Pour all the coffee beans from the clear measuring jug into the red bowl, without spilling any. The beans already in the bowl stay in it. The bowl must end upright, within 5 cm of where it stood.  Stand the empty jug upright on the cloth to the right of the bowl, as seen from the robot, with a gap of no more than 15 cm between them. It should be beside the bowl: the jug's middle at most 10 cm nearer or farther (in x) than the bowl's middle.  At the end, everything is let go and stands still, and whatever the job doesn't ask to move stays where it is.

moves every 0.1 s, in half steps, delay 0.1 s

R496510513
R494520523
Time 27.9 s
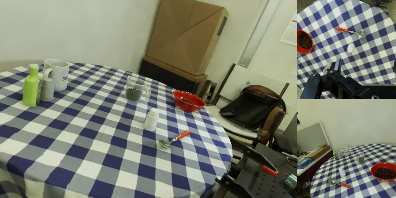C522 R549474359505599515450515415088e650404290

R488538545
R483554566500502502500
R484562578
R483566584500500502500
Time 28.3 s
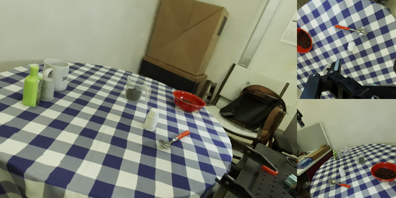C522 R546479364503599515449514415088e647403292

R483566586500500502500
R481564587503500504500
R488548567
R487548565502498502500
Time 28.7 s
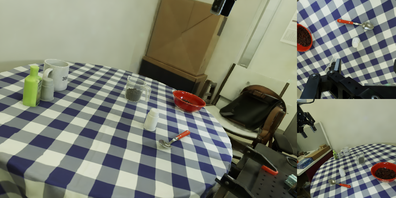C522 R543489375501599514447513416088e640399298

R486550568503498504500
R483556576503500506500
R489546565
R490552567
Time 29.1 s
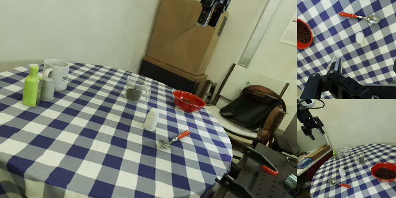C522 R541496383499599515446512417088e633397303

R486554570503500504500
R481558577
R485546566501498504500
R484550568501500504500
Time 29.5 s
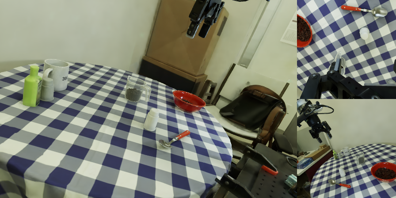C522 R539506392496599515444510418088e626396311

R479550573
R476558580501500506500
R479546567
R480552569501500504500
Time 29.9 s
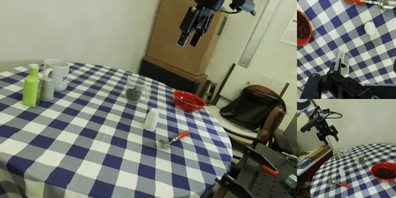C522 R537513399493599515443509418088e620396318

R476556571501500506500
R473562576501502508500
R479550563
R477556563499502506500
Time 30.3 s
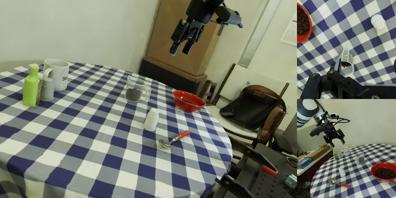C522 R534521408491598516441508419088e612397326

R473558566499502508500
R470564570500502510500
R476554561499502508500
R476560561500502510500
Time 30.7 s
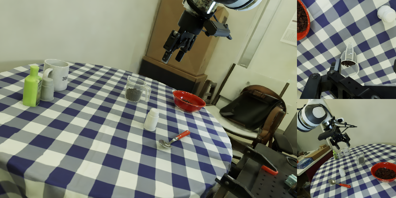C522 R532530415488598517440506421088e605400335

R473564562500502512500
R471568564500502512500
R475558555500502510500
R474556547499502508500
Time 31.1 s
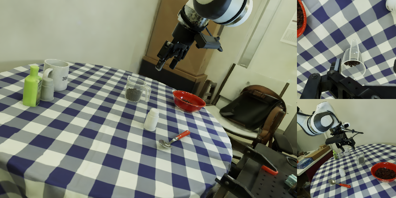C522 R530539422483597517438503422088e599404343

R475548541501500506500
R476542535501500506500
R477536531501500506500
R481530528
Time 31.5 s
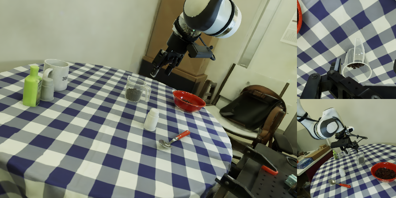C522 R527547427481597517437502423088e594409349

R484524525
R487514521
R487512519
R487512517
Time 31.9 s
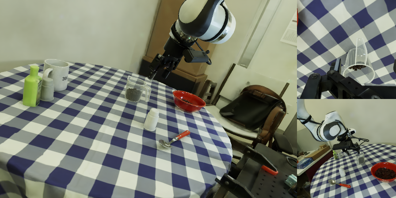C522 R526550428481597517436501423088e592412353

R487514517
R489518516
R490514514
R492508514
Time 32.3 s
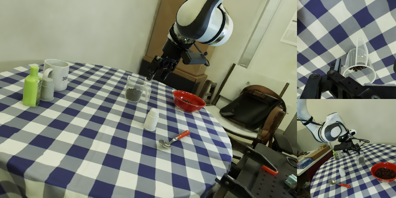C522 R526553429481597517436501423088e591413354

R492502512
R492498512
R492496512
R494498511
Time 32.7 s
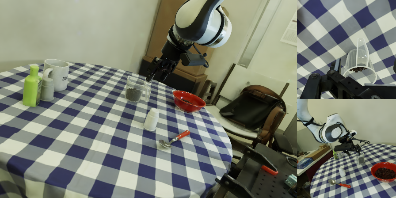C522 R525553430481597517436501423088e591414355

R496498509
R497500507
hold
hold
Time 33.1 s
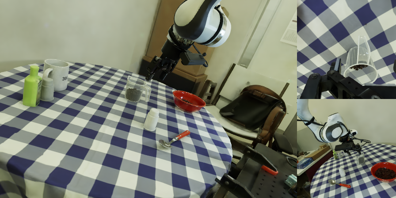C522 R525553431480596517437501423088e591414356

hold
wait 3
R498512502500502502500
R495526505
R489548508500504500469
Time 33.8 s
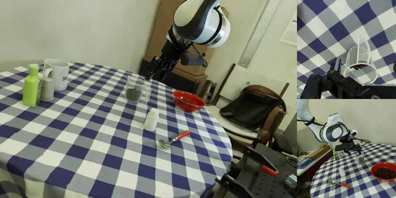C522 R524554431479596518437500423088e590415356

R486568513500506500469
R484568513500506500472
R482564513500504500482
R484546511500504500491
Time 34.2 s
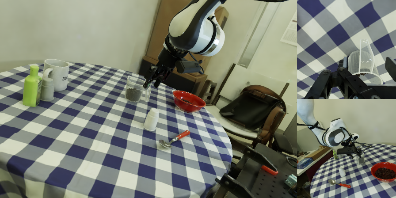C522 R524562432479596518436500423062e587419360

R483528509
R487512504500504500460
R490502502500504500460
R492498499500504500460
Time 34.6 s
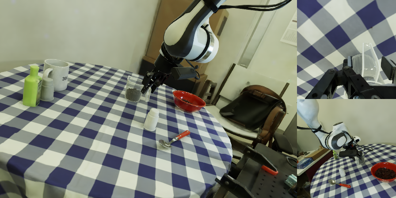C522 R522567434479596518436500424044e585424363

R494498499500504500460
R495498497500504500465
R497500496500504500475
R500500498500502500476
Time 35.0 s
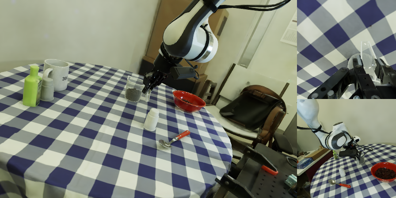C522 R521567433479596518435500424024e585424363

R502500500500502498477
R502500502500500498477
hold
hold
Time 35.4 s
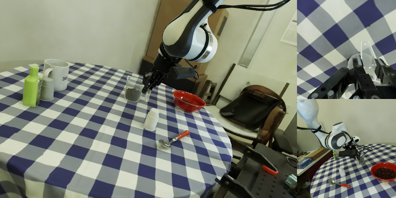C522 R521567433479596518434500425024e584424363

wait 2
R502484500
R500470500
R502442500
R502416498
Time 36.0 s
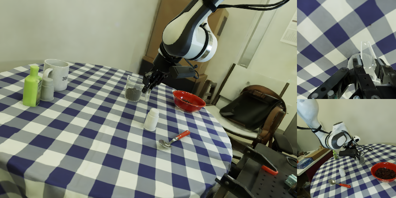C522 R521566434479596518434500425024e584423362

R503408493
R506408491
R510434486
R513460483
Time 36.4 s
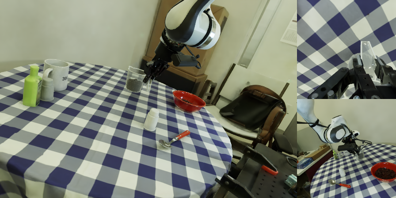C522 R520555436479596518434500425024e587419359

R517482481
R517492481
R515492483
R512490486
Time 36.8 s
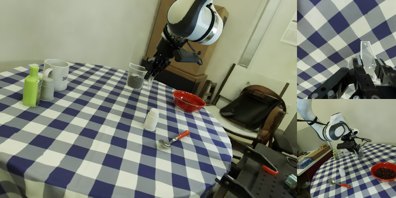C522 R520553435479596518434500425024e588417357

R510488488
R507488493
R505492495
R504496497
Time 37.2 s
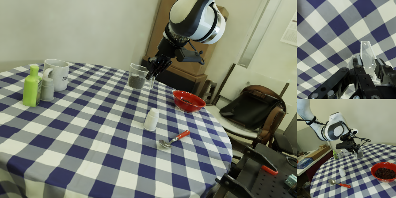C522 R521552434480596518435500424024e589415356

hold
hold
R498504502
R496502503
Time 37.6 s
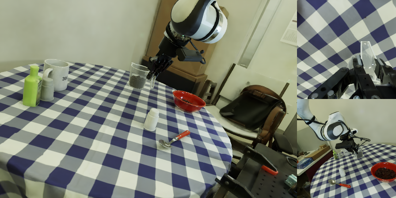C522 R522551433480596518435500424024e589415355

R496502503
R496502503
R496502503
R496502503
R496502503
R496502503
R496502503
R496502503
R497502505
R499502504
R498504502
R498504502
R500504502
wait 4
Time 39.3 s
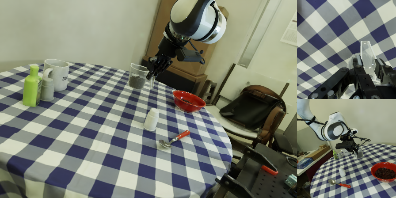C522 R521552433480596518435500424024e589415356

hold
R517496503
R531490505498500498490
R558482508495498493490
R583474507490494490490
R595462507490490488490
R601456508490484488490
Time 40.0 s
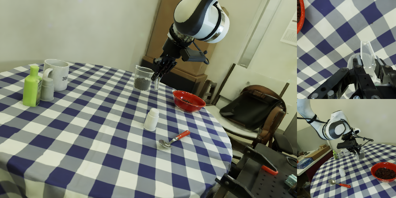C522 R529552436483597515434500425024e592414356

R601454508489480486490
R601456506489476486490
R577464500490480490490
R574466503490478488490
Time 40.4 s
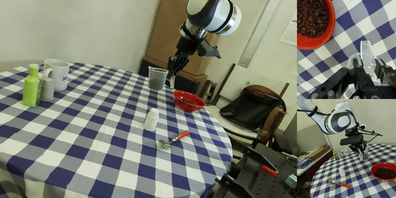C522 R543547439490599508439500421024e598411355

R576466507489476486490
R584466513489472484490
R567468512492478487490
R570468516492476487490
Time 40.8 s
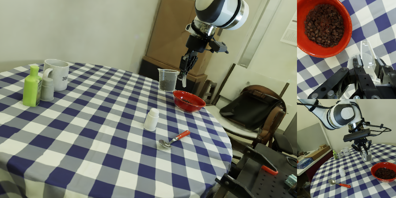C522 R555544441497600503446501416024e601410355

R572468517489474484490
R581466520489470482490
R560472516491476485490
R560474520491474485490
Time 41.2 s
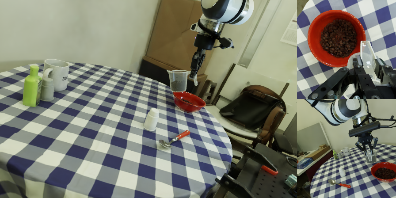C522 R566540445507600498455501411024e603409356

R565474521489472482490
R565476523488472480490
R571478532488468476490
R574480538487466472490
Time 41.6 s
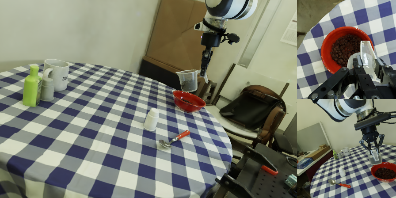C522 R577536448518598495465502406024e604410356

R555488533490470477490
R553490535489468475490
R556492539488464470490
R556490543489460463490
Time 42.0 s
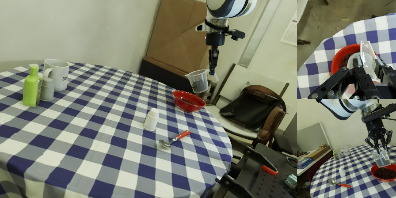C522 R588533454533594495479502402024e604411359

R553490543491460461490
R540494542491458461490
R531496537493458461490
R521498535495458460490
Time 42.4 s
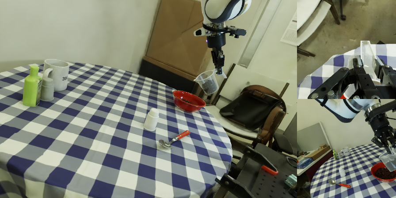C522 R598531460552585501497503400024e601414362

R516498530496460458490
R507500525498460458490
R500502520500462457490
R488506512504466457490
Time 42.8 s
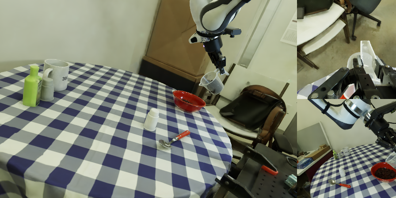C522 R602530466569571514518502402024e596417363

R482510503506470456490
R470514491510478454490
R462518482512486451490
R453520478514492451490
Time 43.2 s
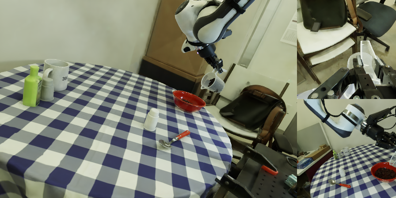C522 R600530467580552528532501405024e588422364

R447522479515496449490
R446522483515498450490
R449524487516500452490
R456524492515500457490
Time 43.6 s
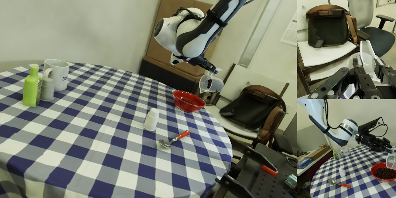C522 R593531463590528534535501406024e577431364

R462522495511502461490
R469520495510502468490
R471518495509502470490
R473516495507502472490
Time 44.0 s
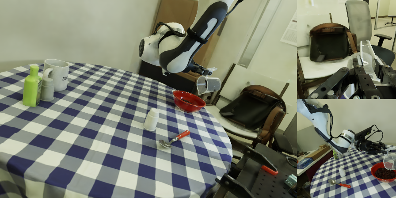C522 R587533462593507535535501406024e567444364

R472514493507502472490
R481514493505502481490
R482514493503502483490
R484514493503502483490
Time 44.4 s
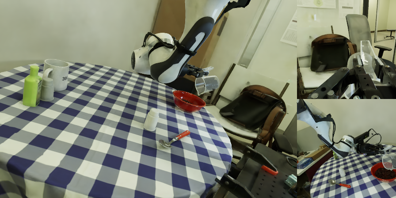C522 R583534461593494536536501407024e562453364

R486512492503504483490
R484514491503504481490
R484516491501504482490
R486516492499502486490
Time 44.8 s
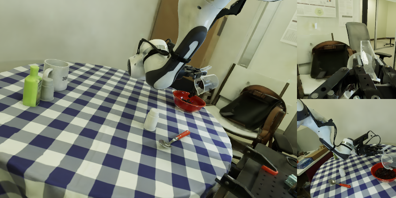C522 R581534460593486535536502407024e560459363

R491516494498502488490
R493512493496504491490
R497510494495504493490
R499510494493504495490
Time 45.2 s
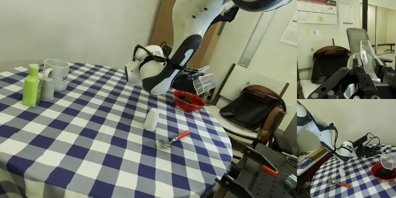C522 R579534460591480535536503407024e558464363

R501512496493504497490
R503510495491504497490
R503510493491504497490
R505512493491504497490
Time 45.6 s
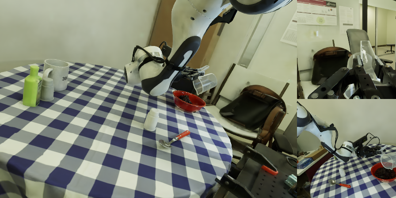C522 R579534460591479535536503407024e558465363

R503510493491504497490
R503510493494504499490
R501506496
R501504496
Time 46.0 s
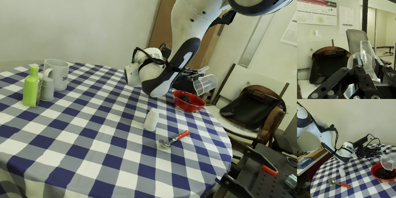C522 R579535460591478535536500407024e558466363

R501502496
R501502496
R501504496
R502502498
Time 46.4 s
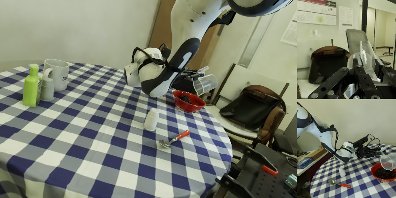C522 R579535460591479534535499406024e558466363

hold
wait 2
R501496504499500504490
R498490511496500511490
R495486519492502524490
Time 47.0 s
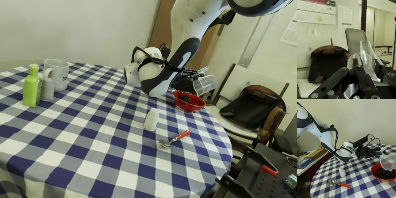C522 R579536459592479534535500406024e558466363

R495484527486502537490
R496484535483502550490
R497484537480502556490
R501488538478502559490
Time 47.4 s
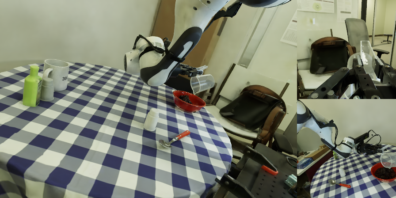C522 R577534464594494533533500406024e561460365

R502492536478502559490
R504498534478502557490
R504502532480500556490
R504508532480500556490
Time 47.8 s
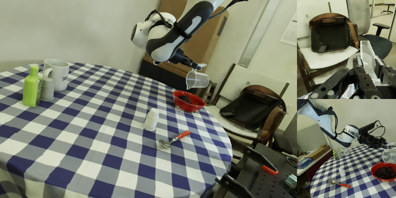C522 R577532471593524529530500405024e568449368

R503510530482500556490
R505512530482500556490
R505512530482498556490
R507512529484498556490
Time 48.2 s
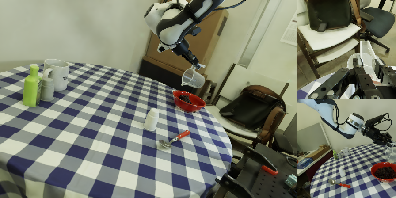C522 R578534478583550524527500404024e577442372

R509514529484498556490
R511516526484500556490
R511518525484500556490
R510520523486500555490
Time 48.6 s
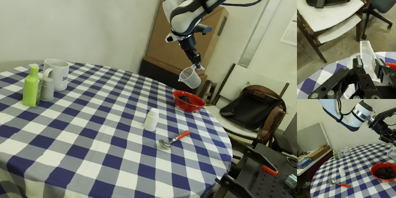C522 R580536484566573517525500403024e587437376

R508520523486498555490
R508522521488498555490
R510522521488498555490
R509524519490500555490
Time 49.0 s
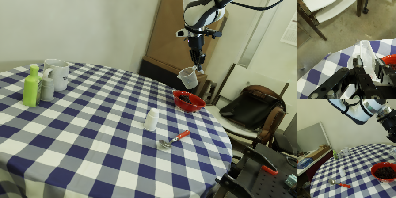C522 R583539489543590509524499403024e598435380

R509524519490500555490
R507526517490500555490
R505530517490500555490
R506538519491500554490
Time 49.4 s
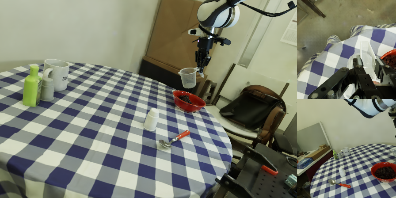C522 R586542492517599502522498402024e609436383

R504544522491500554490
R502550522493500554490
R500554522493500554490
R500566524495500540490
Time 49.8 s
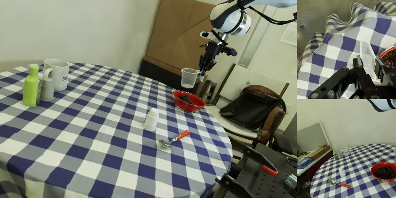C522 R589547494489599495520498402024e619439387

R500574522499498527490
R495572519501498516490
R484566515502498510490
R482554513503498506490
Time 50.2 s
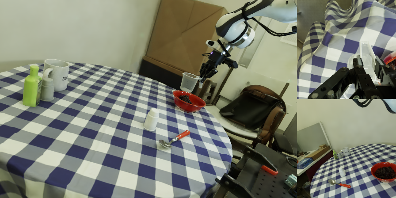C522 R592556496475596493520498402024e626447390

R484544511
R488532510
R489528508
R489526508
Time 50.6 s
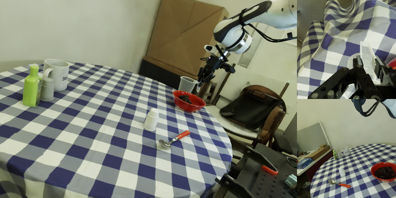C522 R592561496473596493520498402024e626451392

R489528506
R489526506
R489526506
R489526506
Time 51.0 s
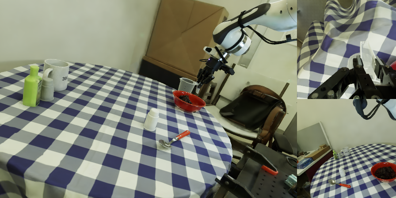C522 R592563496473596493520498402024e626453392

R489524506
R489522506
R489518506
R489514504
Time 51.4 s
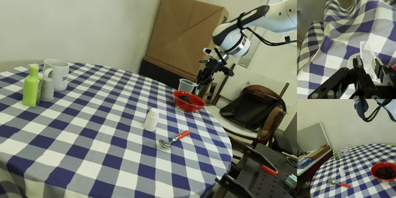C522 R592565497472596493520498402024e626454393

R489512504
R489512504
R490512502
R494510501
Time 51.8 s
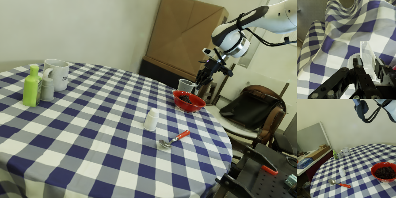C522 R591566497472596494520499402024e626454393

R500506500
R504502499
R506502499
R506502499
R506502499
R506500499
R504500499
hold
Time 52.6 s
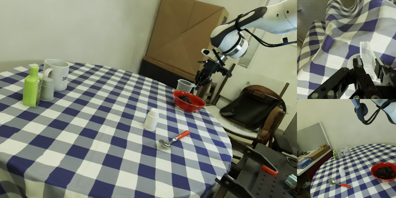C522 R590567497473596494521500402024e626455393

hold
hold
hold
R500498500500500500530
R500498500500500500530
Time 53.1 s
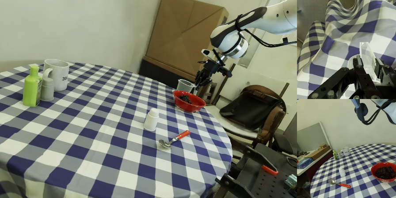C522 R590567497473596494521500402024e625455393

R500496500500500500530
R498496498500500500521
R500486500500500500512
R502476500
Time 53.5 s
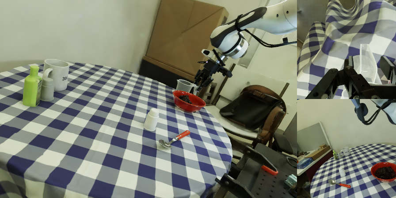C522 R591567497473596494521500402052e625455393

R508448501
R514424499
R518402497498500500534
R519390491494500501534
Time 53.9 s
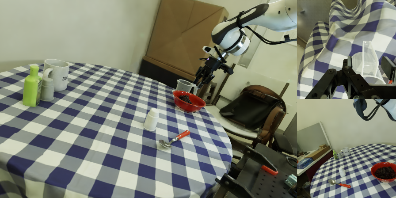C522 R591561499474596496521502402056e625452392

R516388485494500501531
R513392481494500501522
R507416481494500501513
R504438479494502501505
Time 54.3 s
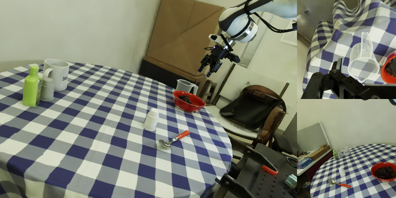C522 R593546501474596497522502402086e626445390

R502466479492502501500
R502486479492502501500
R502496479492502501500
R503498481494502501500
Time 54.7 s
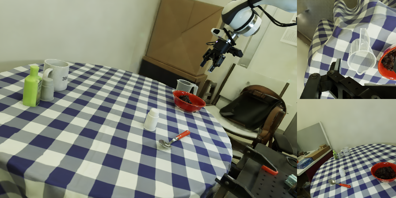C522 R593540500474597496522502403088e626442388

R503498483494504503500
R503498483494504503500
R501496484494502503500
R500494488
R499494492
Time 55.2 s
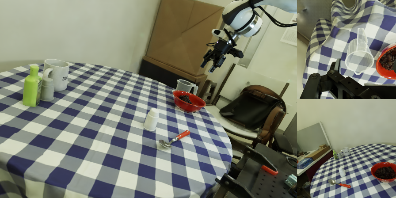C522 R594540499473596494522500402088e627442388

R497494496
R497498496
R500500498
hold
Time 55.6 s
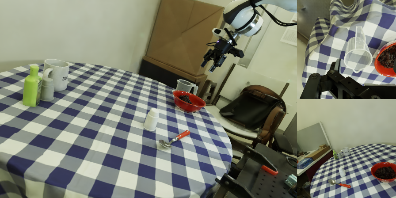C522 R594539498472596494521500402088e627442388

hold
hold
R503502504
hold
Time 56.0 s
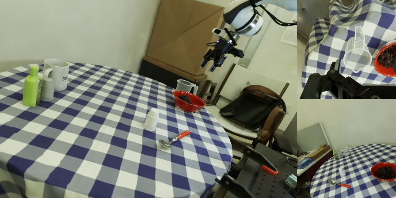C522 R594539498472596493521499402088e627441388

hold
hold
hold
hold
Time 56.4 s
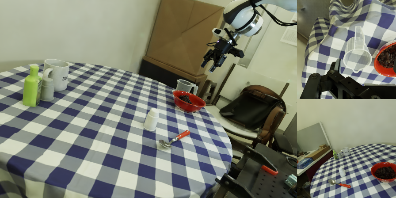C522 R594539498472596493521499402088e627441388

hold
hold
hold
hold
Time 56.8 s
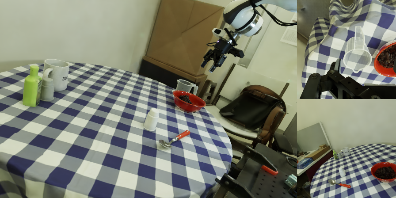C522 R594539498472596493521499402088e627441388

done
